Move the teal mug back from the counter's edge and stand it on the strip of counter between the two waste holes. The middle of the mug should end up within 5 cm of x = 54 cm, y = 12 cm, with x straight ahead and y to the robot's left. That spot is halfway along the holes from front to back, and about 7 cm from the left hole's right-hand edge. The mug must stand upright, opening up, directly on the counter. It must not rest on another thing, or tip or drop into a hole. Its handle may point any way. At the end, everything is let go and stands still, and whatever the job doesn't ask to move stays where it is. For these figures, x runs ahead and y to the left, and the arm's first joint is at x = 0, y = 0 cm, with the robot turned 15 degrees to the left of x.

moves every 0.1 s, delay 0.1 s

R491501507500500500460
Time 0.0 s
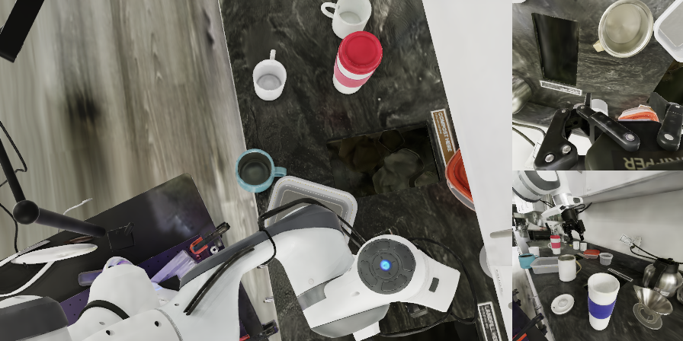C580 R559758247530595496464515592088e431661215

R482502513501499500460
R461505528502498500463
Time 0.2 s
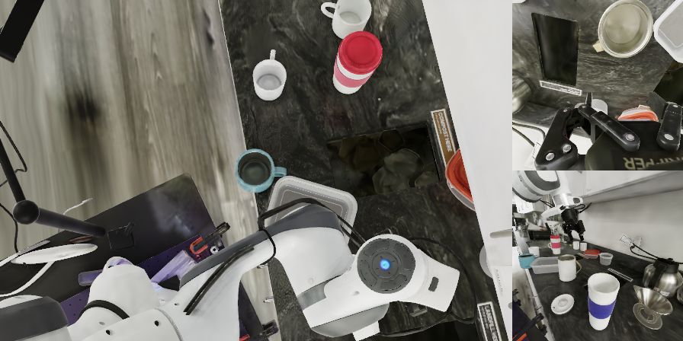C580 R558759248530595496464516592075e430661215

R443505540503498500473
R428505549504497500483
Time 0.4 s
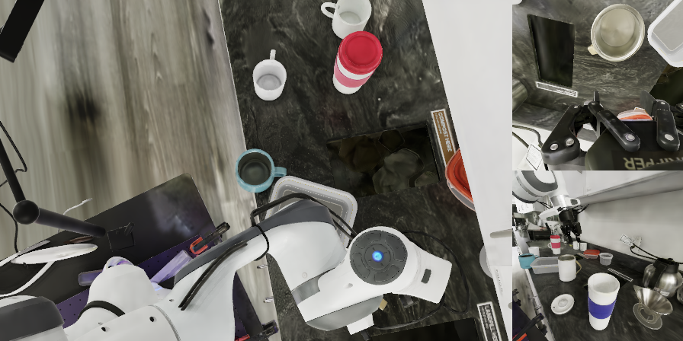C580 R553760253529596496462515591056e428662214

R419504552505497500492
R414504551506497501500
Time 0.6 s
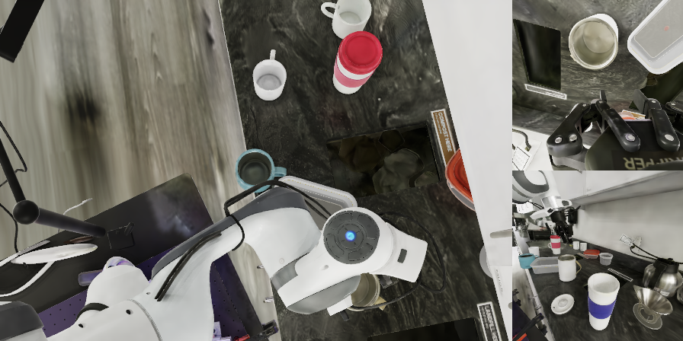C580 R543762262529596499459513590048e422663212

R413504549506497501500
R414504547506496501500
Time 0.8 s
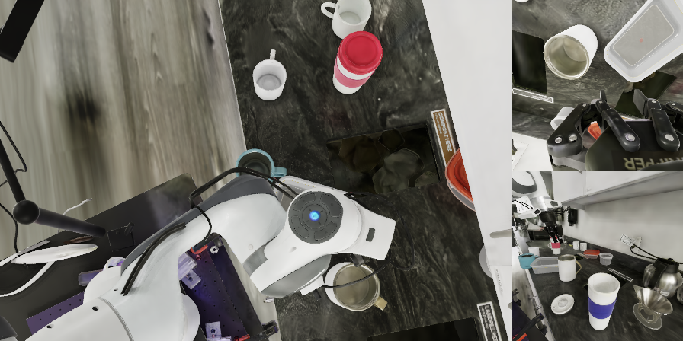C580 R530763271528596503457510590048e416665208

R416505547506496501500
R417507547506496501500
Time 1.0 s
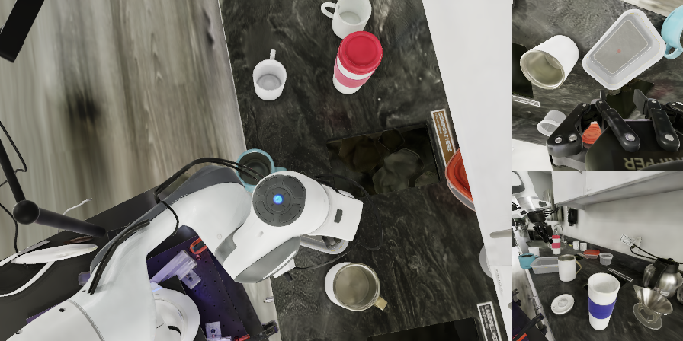C580 R518764280528596506454508588048e411668204

R419508547506497502500
R421514547505497502500
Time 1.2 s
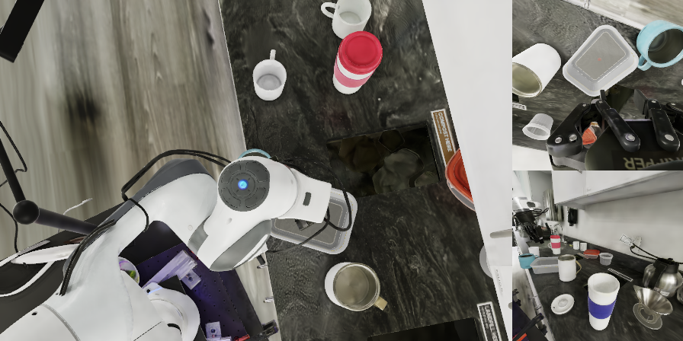C580 R506765288527596510451505587048e409670199

R424519548504497502500
R438529545503498501500
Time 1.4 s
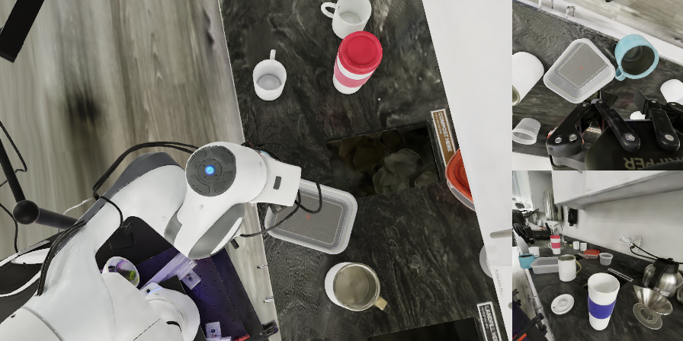C580 R494768295526596512449503586048e408671197

R452537542503500501500
R473539531503501501500
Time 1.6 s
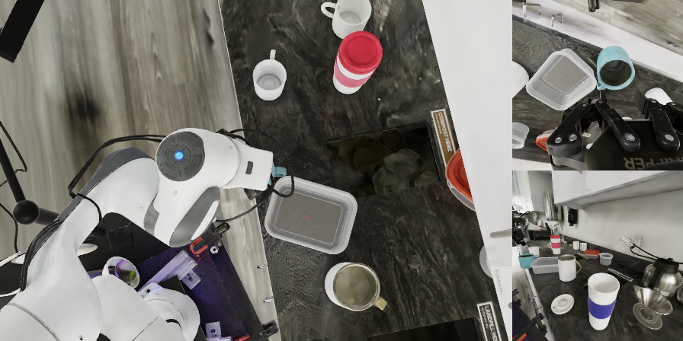C580 R486772301527595514448502585048e409670198

R487539522502501502500
R496527514502501502500
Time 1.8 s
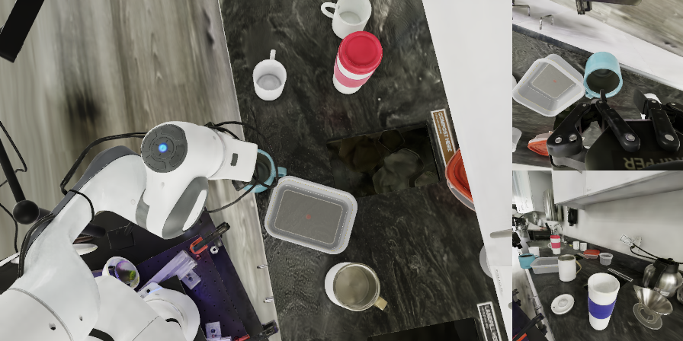C580 R483778305527595514447502585048e412668201

R500516509
R502506506
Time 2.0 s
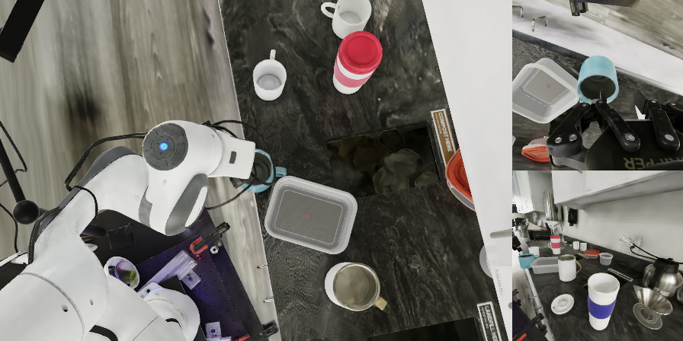C580 R482781306525596515447501585048e414667204

R502501504
R502498503
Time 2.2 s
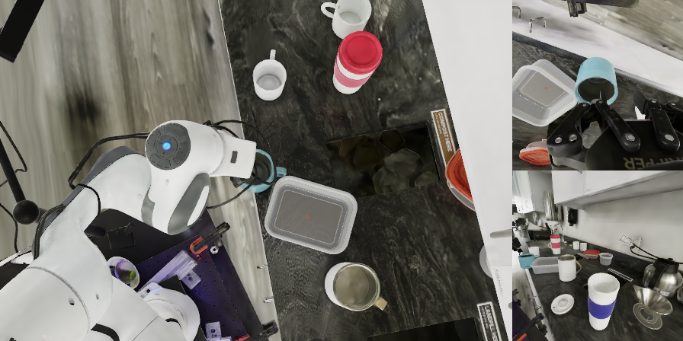C580 R482782306525596515447501585048e415666205

R503498503
R502498502
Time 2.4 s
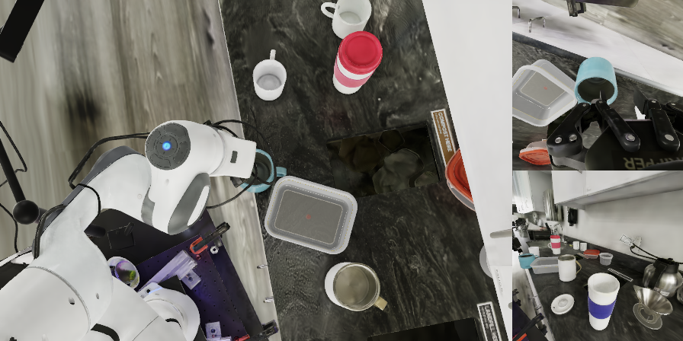C580 R482782307525596515448500585048e415666205

R502499502
hold
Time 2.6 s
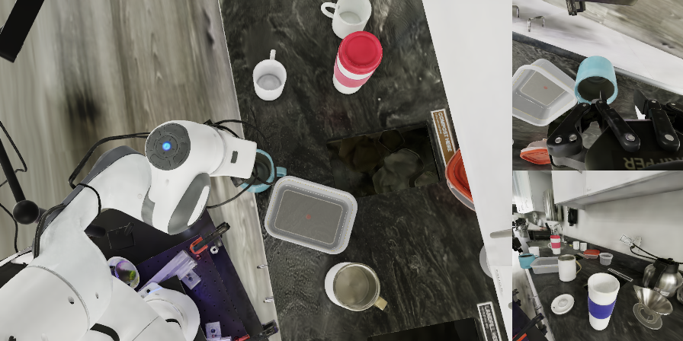C580 R482782307525596515448500586048e415666205

hold
hold
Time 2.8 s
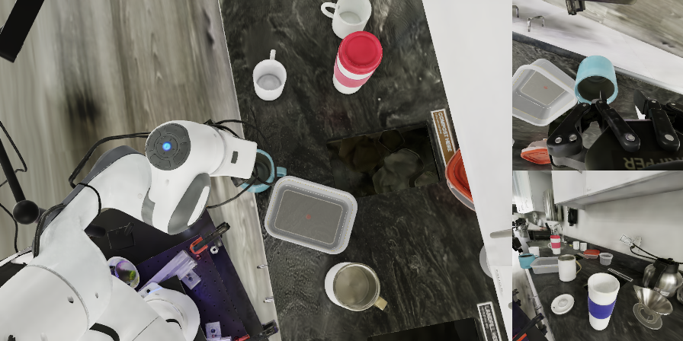C580 R483782307526595515448500586048e415666206

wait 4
R503511502
R506522505
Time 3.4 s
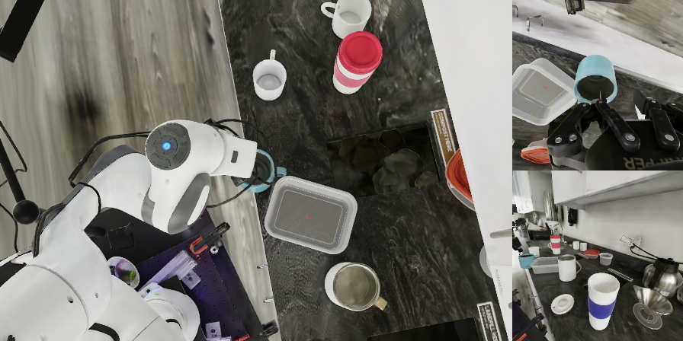C580 R483782307526595516448500586048e415666206

R508532506
R509538506
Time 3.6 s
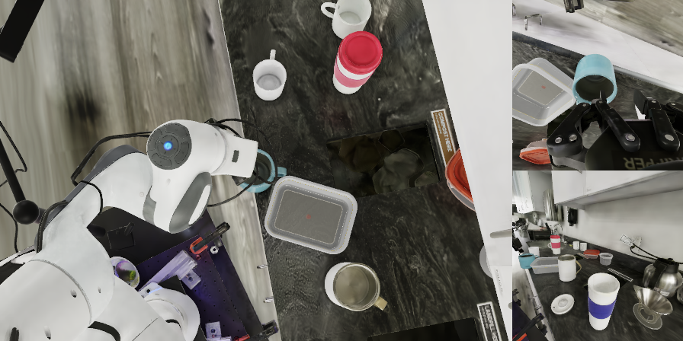C580 R484784308526595516449499586048e417665210

R508534504
R506527502
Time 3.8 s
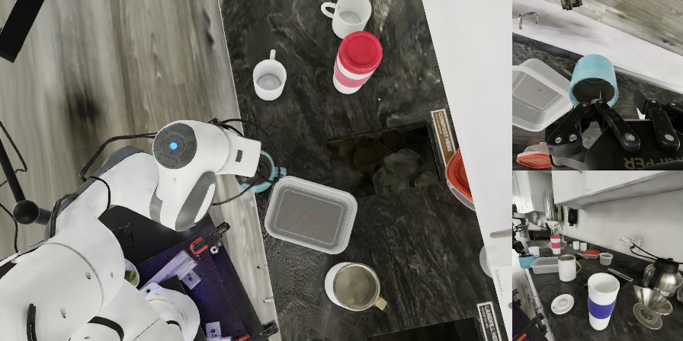C580 R485790309526595516449499586048e420663215

R503517501499500500460
R501510501499499500460
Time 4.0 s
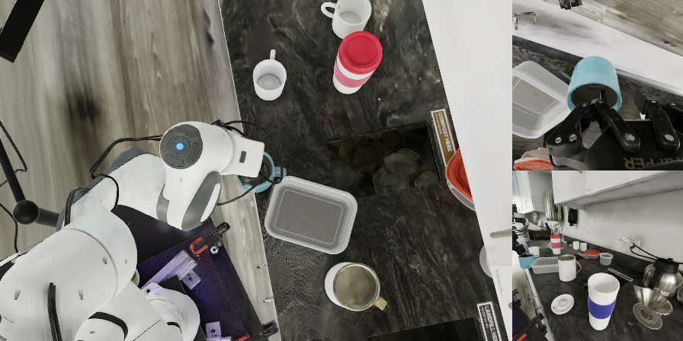C580 R486793309525596515449499586045e423663219

R501504501499499499460
R501501501499499499465
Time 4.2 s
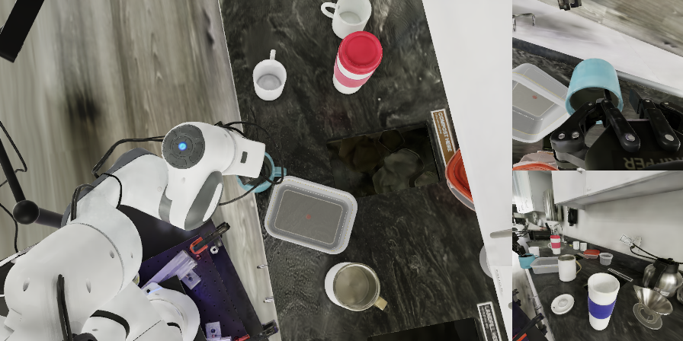C580 R485794309524596515449499586026e424662220

R501500501500499499474
R501500500500499499484
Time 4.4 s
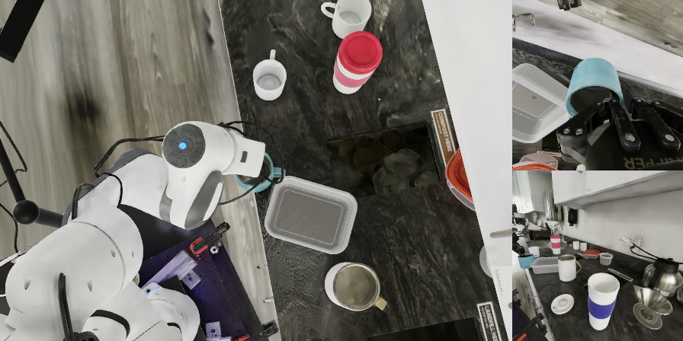C580 R486794310524596515449499586009e424662220

R501501500499499499491
R501501500499499499491
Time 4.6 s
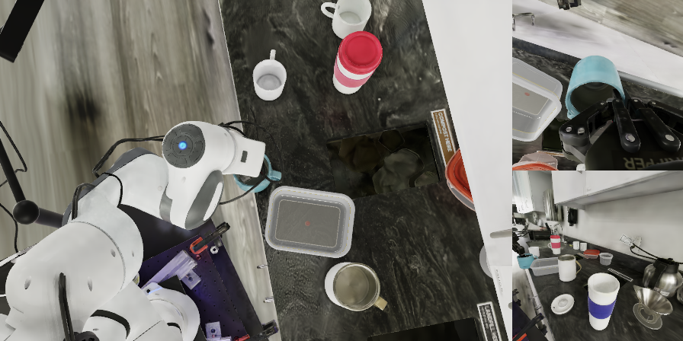C580 R486794310525596515449500586009e424662221

R501494502500500499491
R501487503
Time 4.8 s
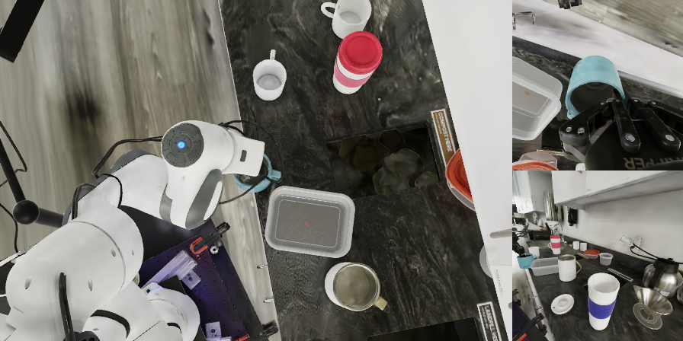C580 R486794310525596515449500586009e424662221

R502470506
R503454508
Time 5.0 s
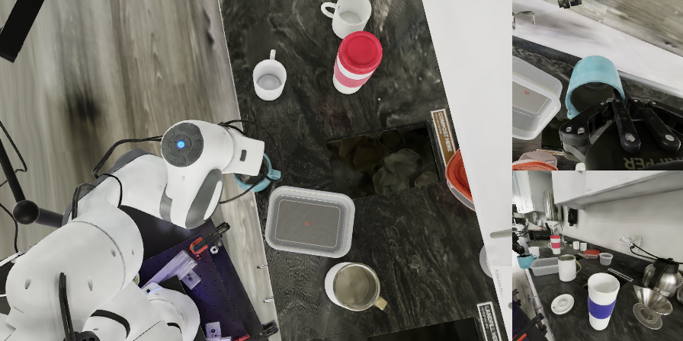C580 R486793310525596515449500586009e424662220

R503441506
R502433504
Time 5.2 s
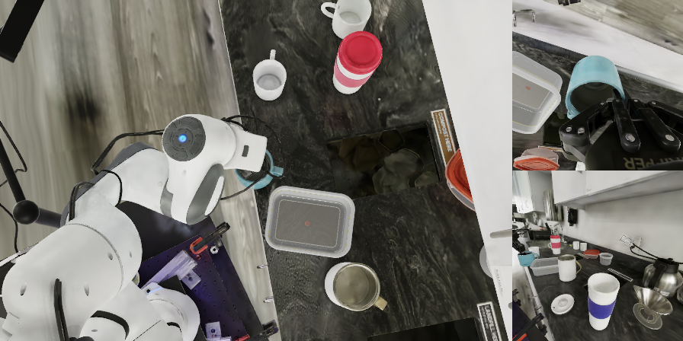C580 R488787312526596514450500587009e422663217

R499441501
R497451498
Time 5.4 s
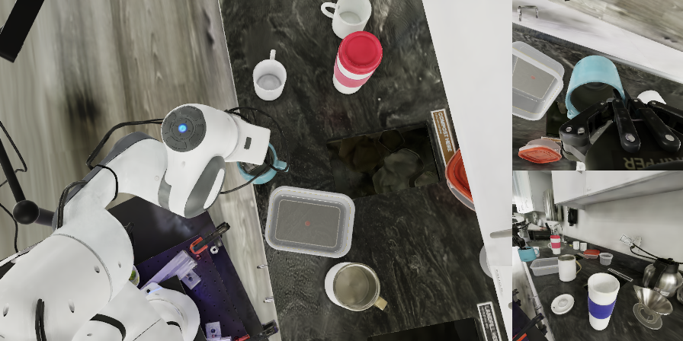C580 R489779313527595514451501587009e419664213

R494468496500497501491
R493481496500497502491
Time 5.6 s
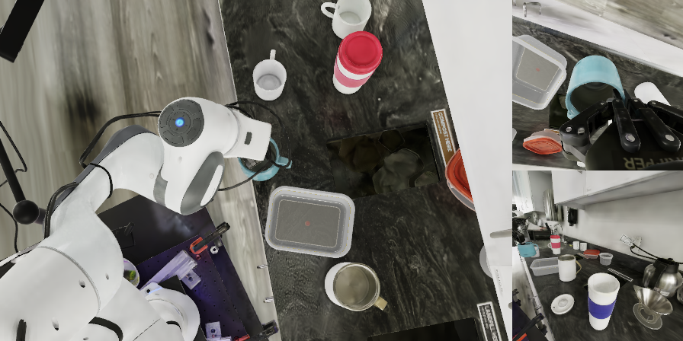C580 R490773313528595515451501587009e417665211

R492488496500497503491
R492491497500497503491
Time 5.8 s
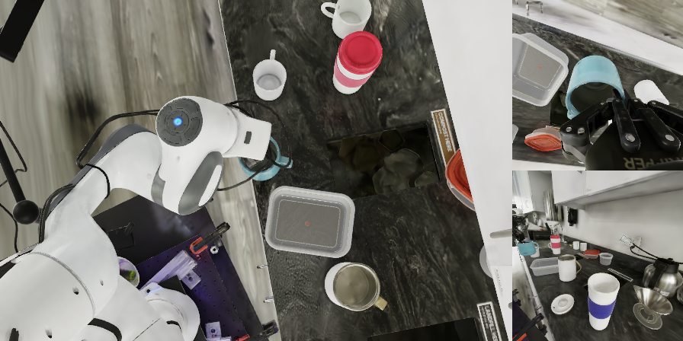C580 R490773313528595515451501587009e416665210

R492492498500497503491
R492492498500497502491
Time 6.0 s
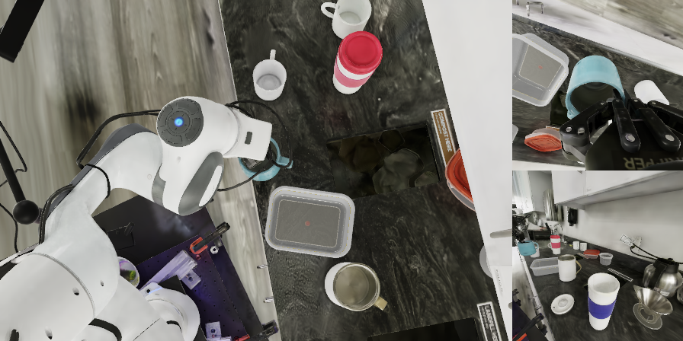C580 R489773313527595515450501587009e416665209

R493492499
R495493499
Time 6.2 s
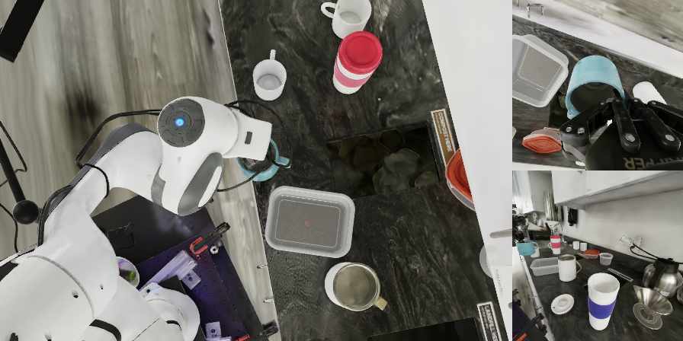C580 R488772313526596515449500586009e416665208

R497496499
hold
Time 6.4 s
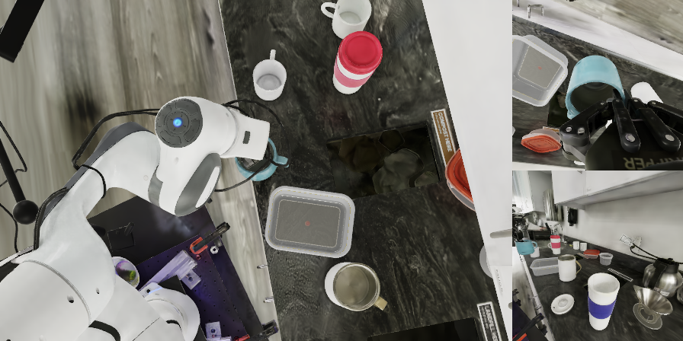C580 R487770313525596515448500586009e415666207

hold
R501502499
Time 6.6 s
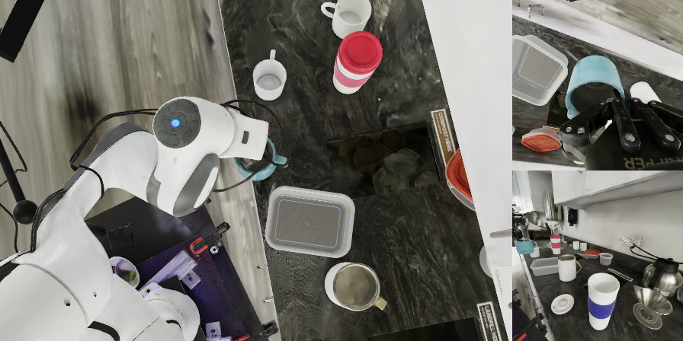C580 R487770313525595515448500586009e415666206

R501502499
R501502499
R501502500
R501502500
R501502500
R501502500
R501502500
R501502500
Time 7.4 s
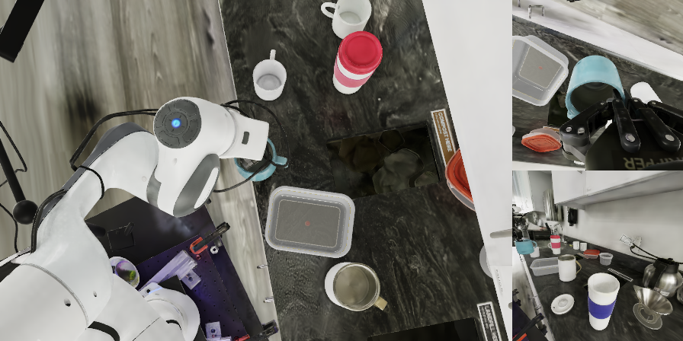C580 R487770312525596515448500586009e415666206

hold
hold
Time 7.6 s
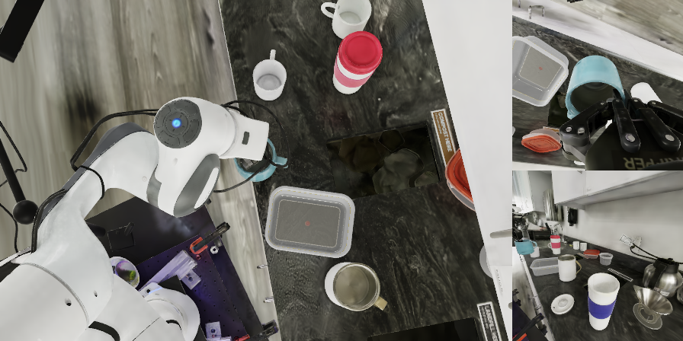C580 R487771312525596515448500586009e415666207

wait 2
R502499501
R509499498
R517499495
R534500488
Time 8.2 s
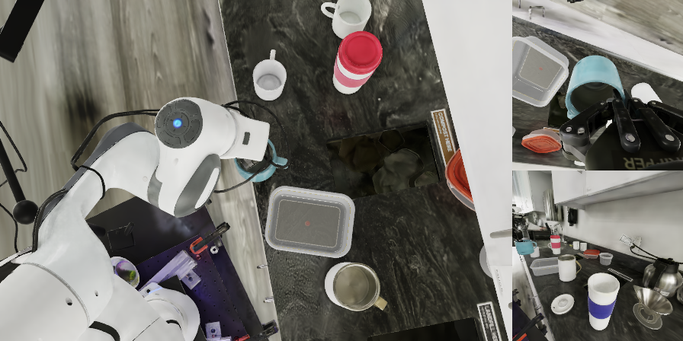C580 R488770312525596515449500586009e415666207

R548500483
R563501477
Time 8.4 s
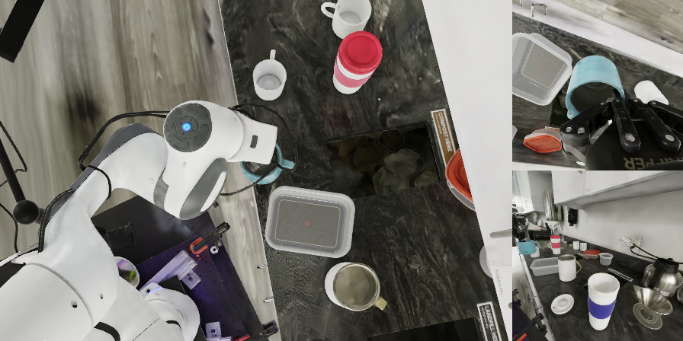C580 R494770309525596515449499586009e416665208

R573502474
R578502473
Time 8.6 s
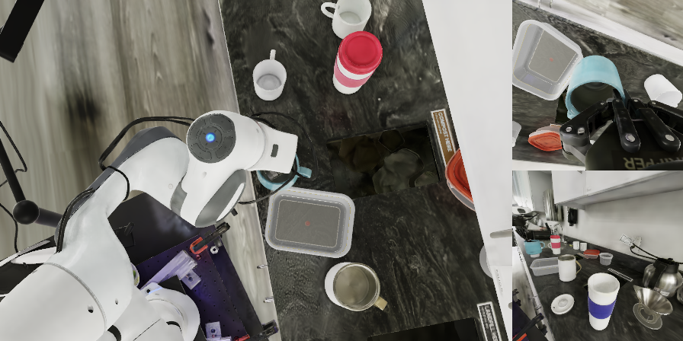C580 R504770305525596515449499586009e419664209

R580501474
R582500476
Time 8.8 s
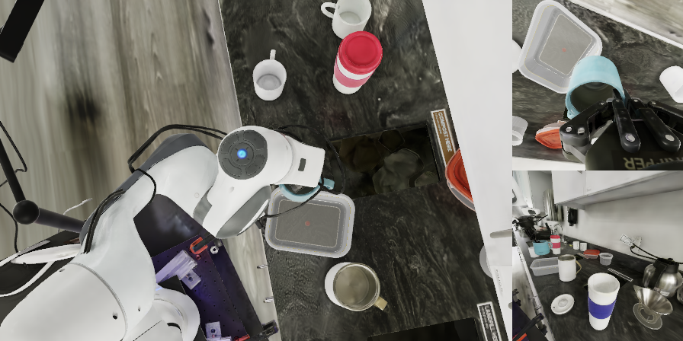C580 R515771299525596516450499586009e423663212

R582500477
R583501478
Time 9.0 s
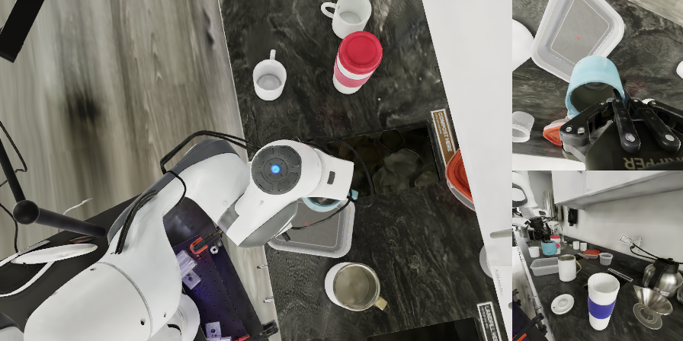C580 R527770294525596516450499586009e428662215

R584501478
R582502479
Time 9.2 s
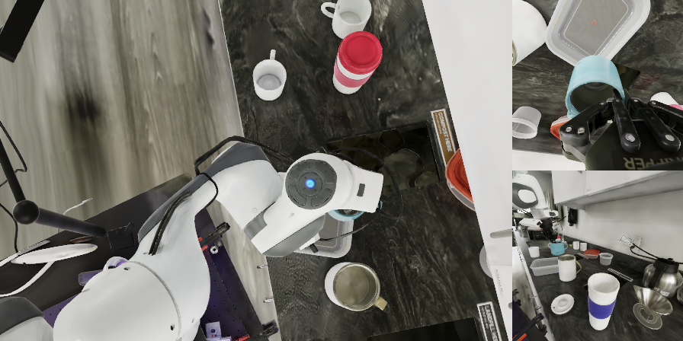C580 R538770290525596516450499586009e434661217

R580503480
R569517485
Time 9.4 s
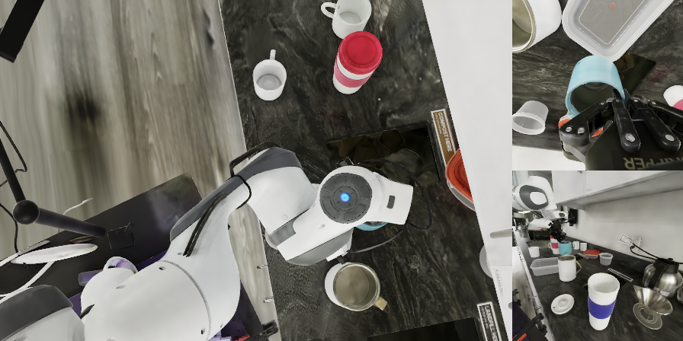C580 R550770285525596516450499586009e441660220

R558530490
R541546498
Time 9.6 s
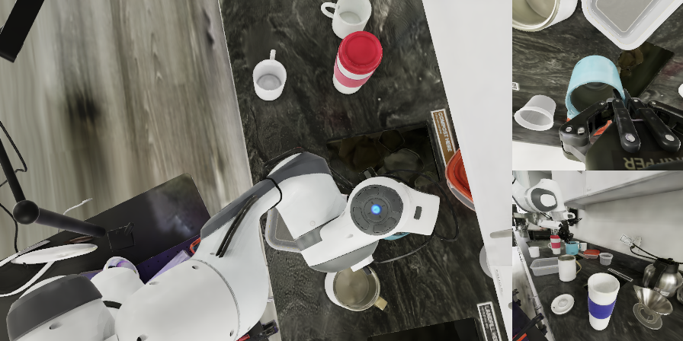C580 R559773281525596515449500586009e448661223

R527556503
R517552507
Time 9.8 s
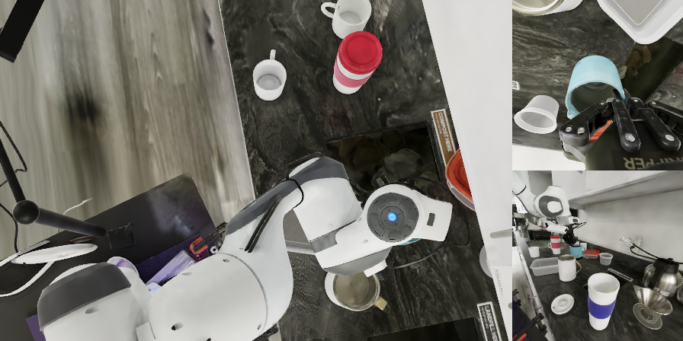C580 R563781280525596515449500586009e455662226

R511543507
R508528507
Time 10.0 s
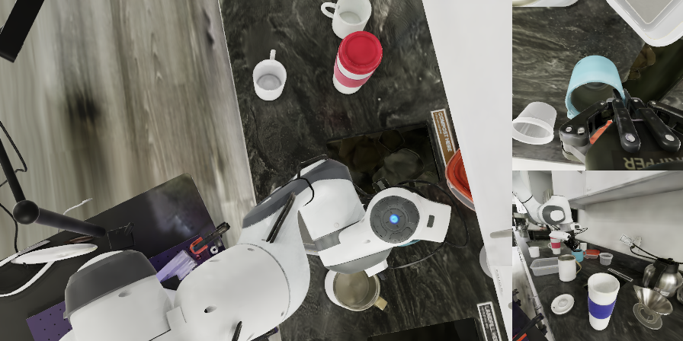C580 R564789280524596514449500586009e461663229

R506517507
R505507508
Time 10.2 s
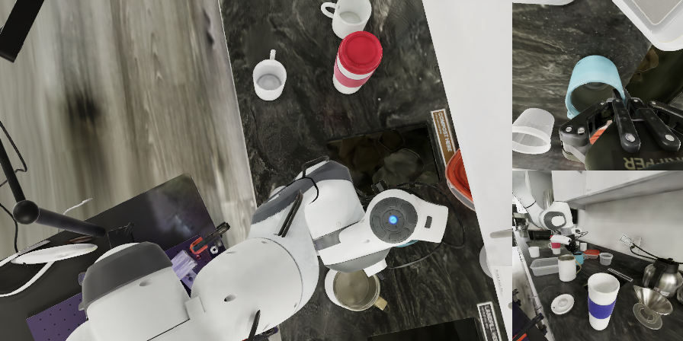C580 R565793280524596514449500586009e464664231

R504502508
R503499508
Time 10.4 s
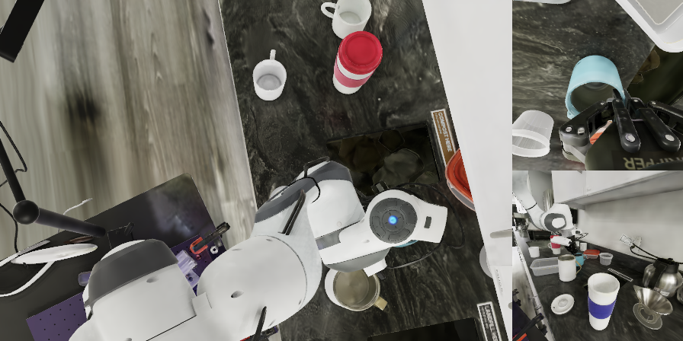C580 R565794280524596514449500586009e465664231

R503498507
R503498507
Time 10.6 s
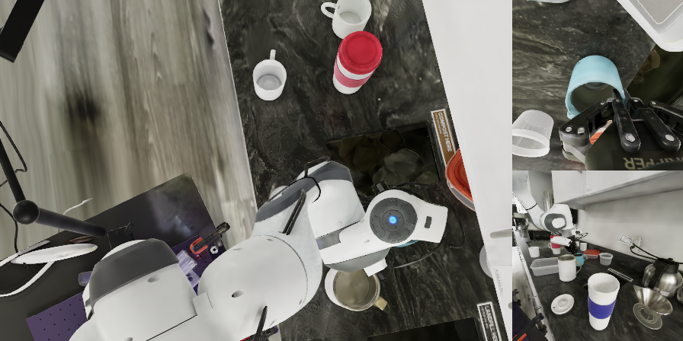C580 R565794280525596514449500586009e465664231

R502499507
R502499507
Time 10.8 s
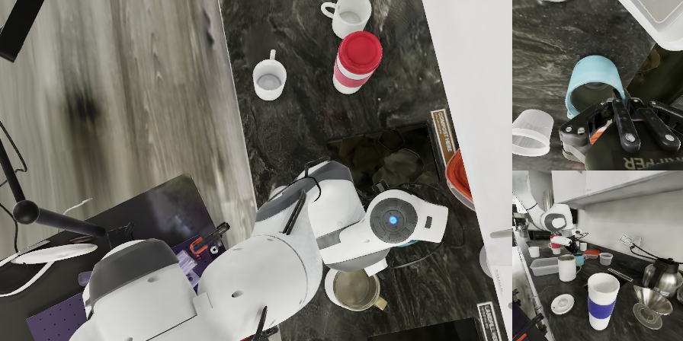C580 R565793281525596515449500586009e465665231

R501500506
R500501504
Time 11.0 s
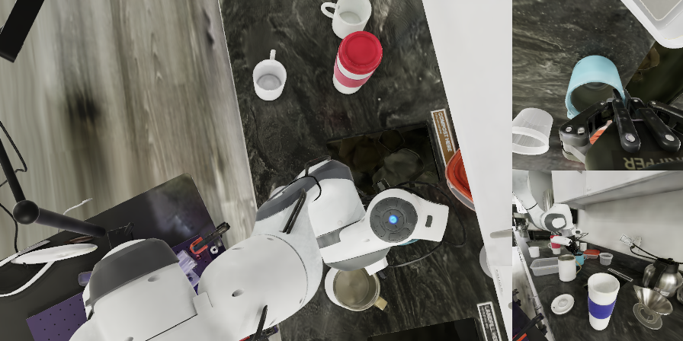C580 R566793282525596515449500586009e465665232

R500501502
hold
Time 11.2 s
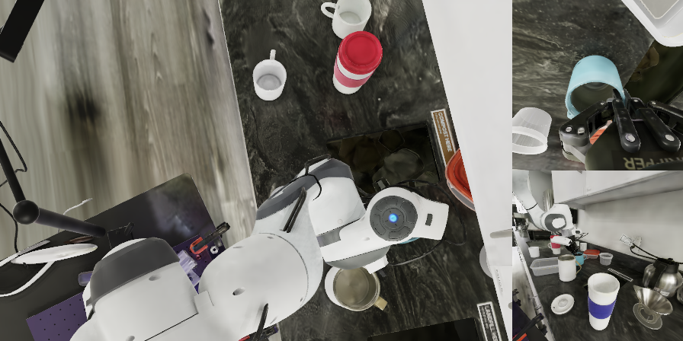C580 R566793282525596515448500586009e465665232

hold
hold
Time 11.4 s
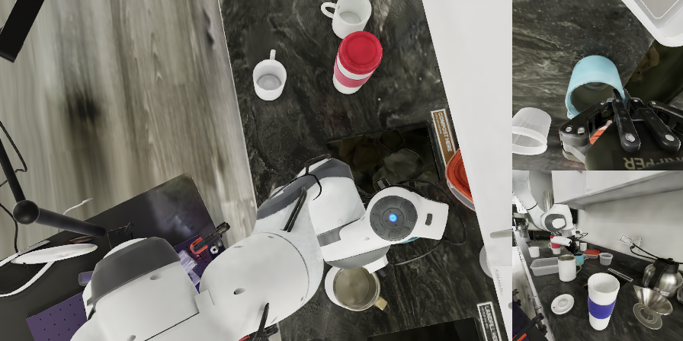C580 R566793282525596515448500586009e465665232

hold
R499499500500500500531
R499498500500500500531
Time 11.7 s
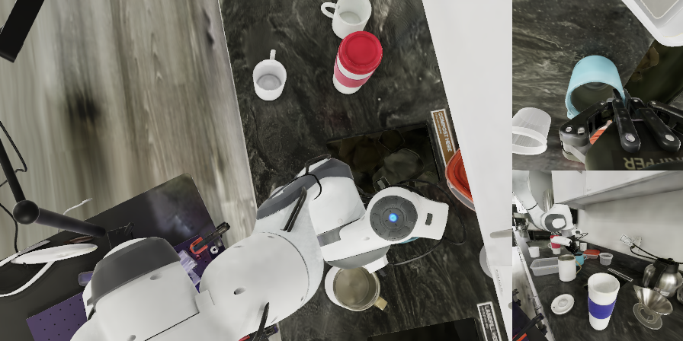C580 R566793282525596515448500586010e465665232

R499499500500501501530
R497500498499501501521
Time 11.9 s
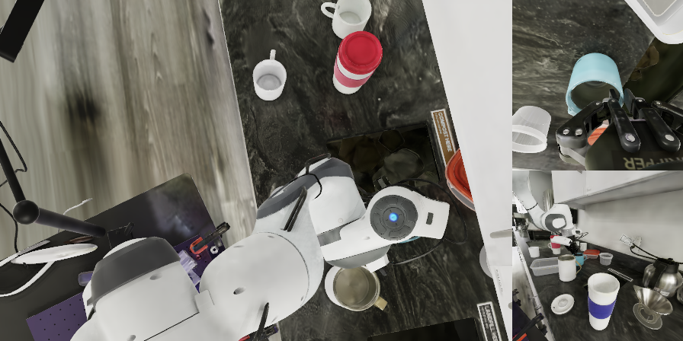C580 R567793283526595516448500586028e465665232

R493490495499501501512
R489479493
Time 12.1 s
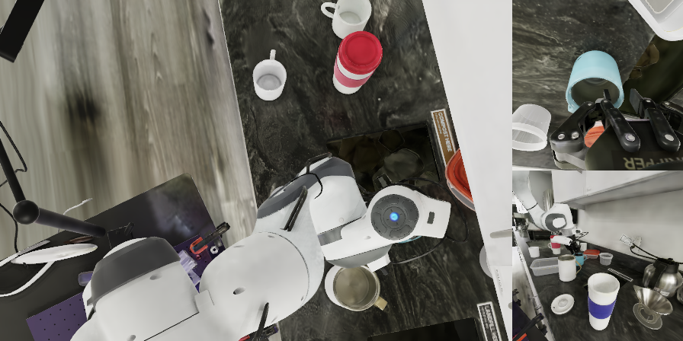C580 R567792283526595516448500586040e465665232

R483459489
R476442485
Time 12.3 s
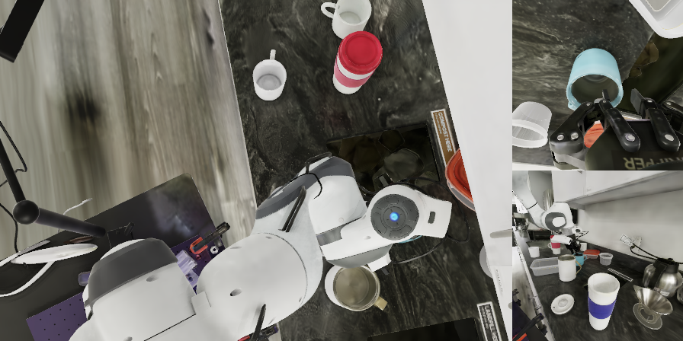C580 R567788283527595516448500585040e462664230

R475442483498501503500
R475449483498501503500
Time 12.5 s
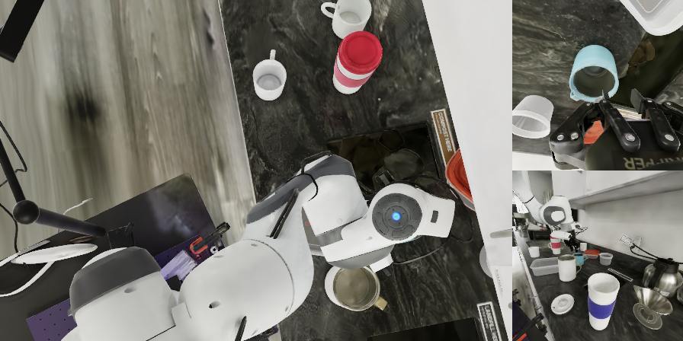C580 R565779283527595517447500585040e456662227

R479470484498502502500
R483489486498502502500
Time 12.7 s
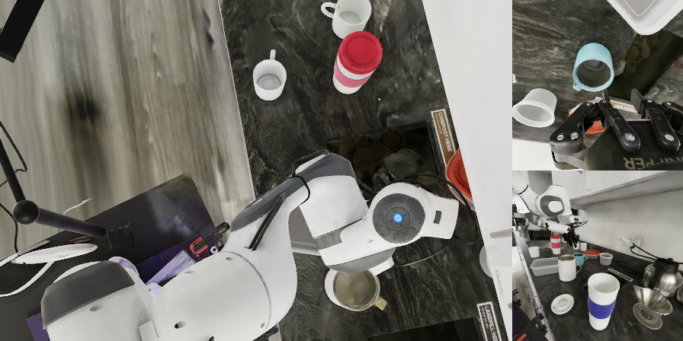C580 R563771282527595518447499585040e451661224

R486502487497502503500
R488507488497502503500
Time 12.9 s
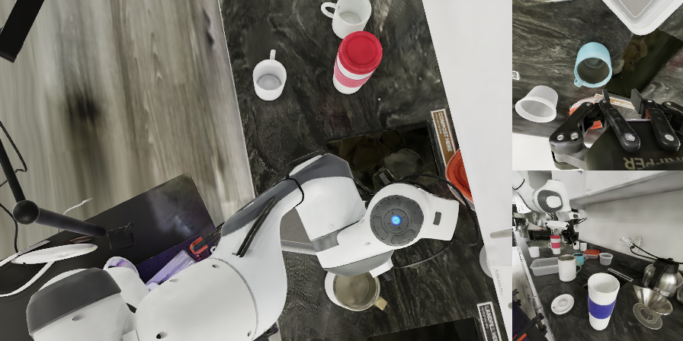C580 R562770282527595518447499585040e449661223

R490507489497502503500
R491506489497502502500
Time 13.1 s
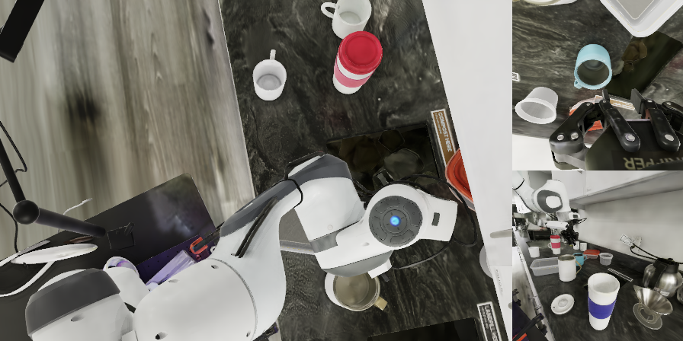C580 R562771281526595517447499585040e449661223

R493504491498502502500
R495501494
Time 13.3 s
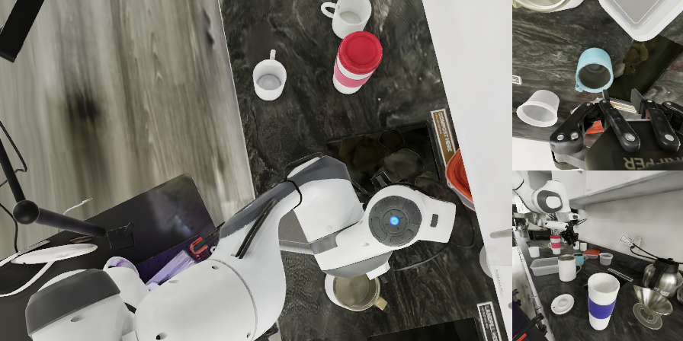C580 R561772280525595516448500585040e449661223

R496499497
R498498499
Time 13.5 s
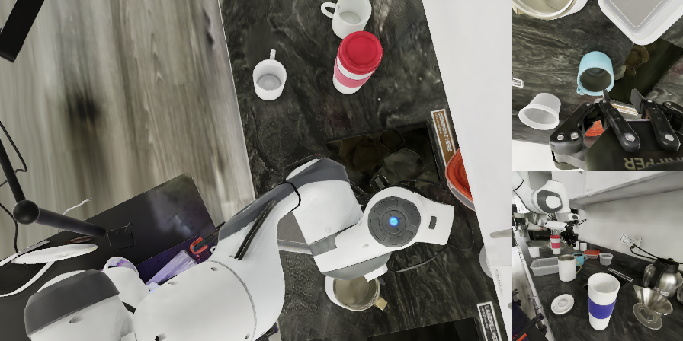C580 R560772279525596515449500586040e448661222

hold
hold
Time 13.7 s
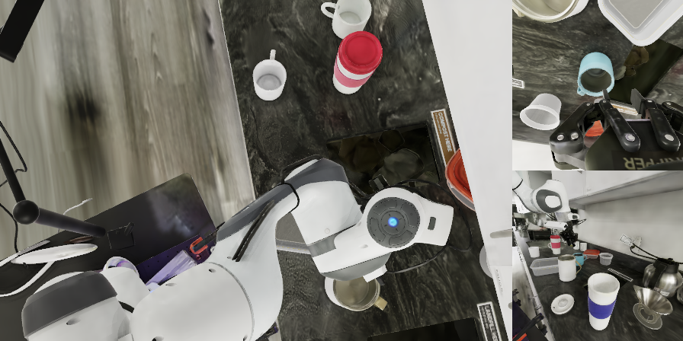C580 R560771279525596515449500586040e448661222

hold
hold
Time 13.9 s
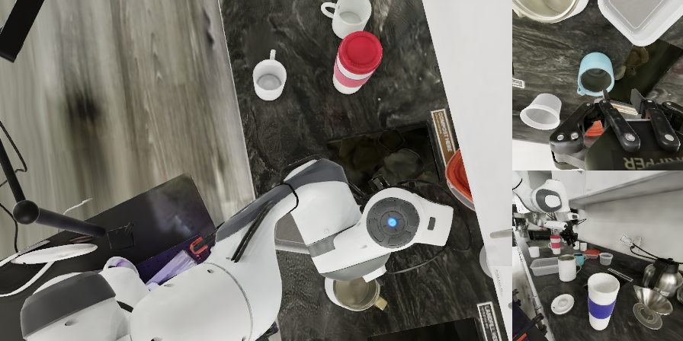C580 R560771279525596515449500586040e447660222

hold
hold
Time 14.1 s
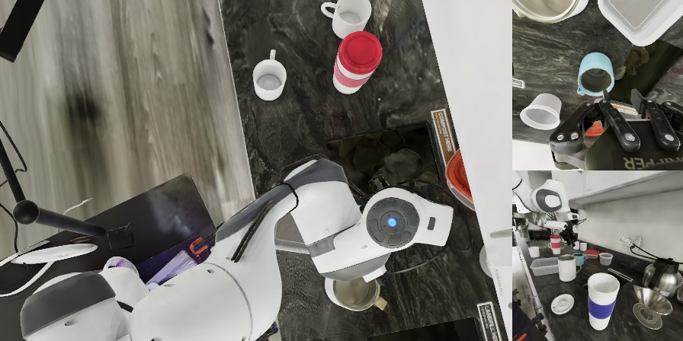C580 R560771279525596515449500586040e447660222

hold
hold
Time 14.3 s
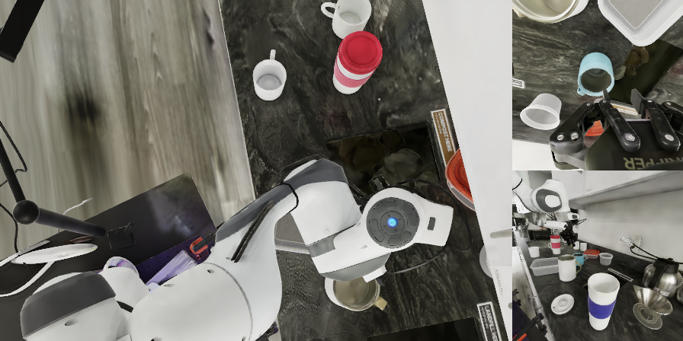C580 R560771279525596515449500586040e447660222

hold
hold
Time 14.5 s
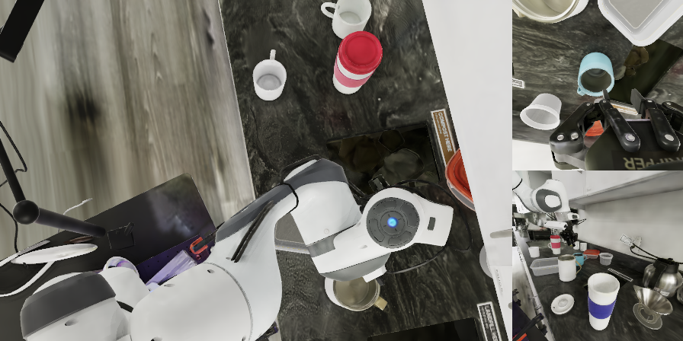C580 R560771279525596515449500586040e447660222

hold
hold
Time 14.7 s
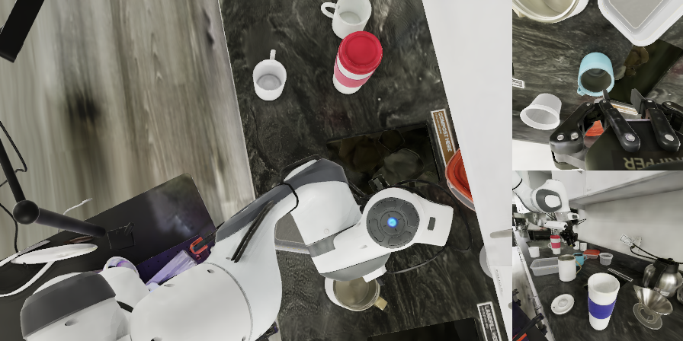C580 R560771279525596515449500586040e447660222

hold
hold
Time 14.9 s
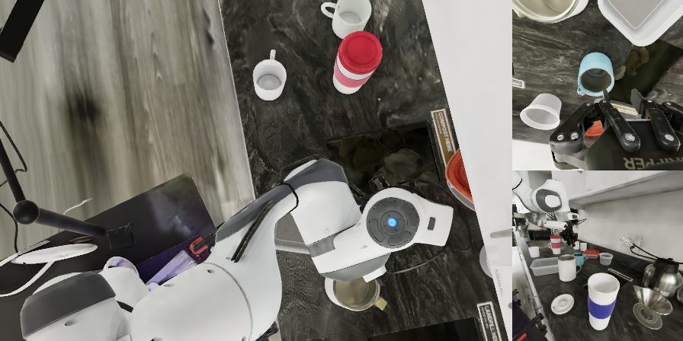C580 R560771279525596515449500586040e447660222

done
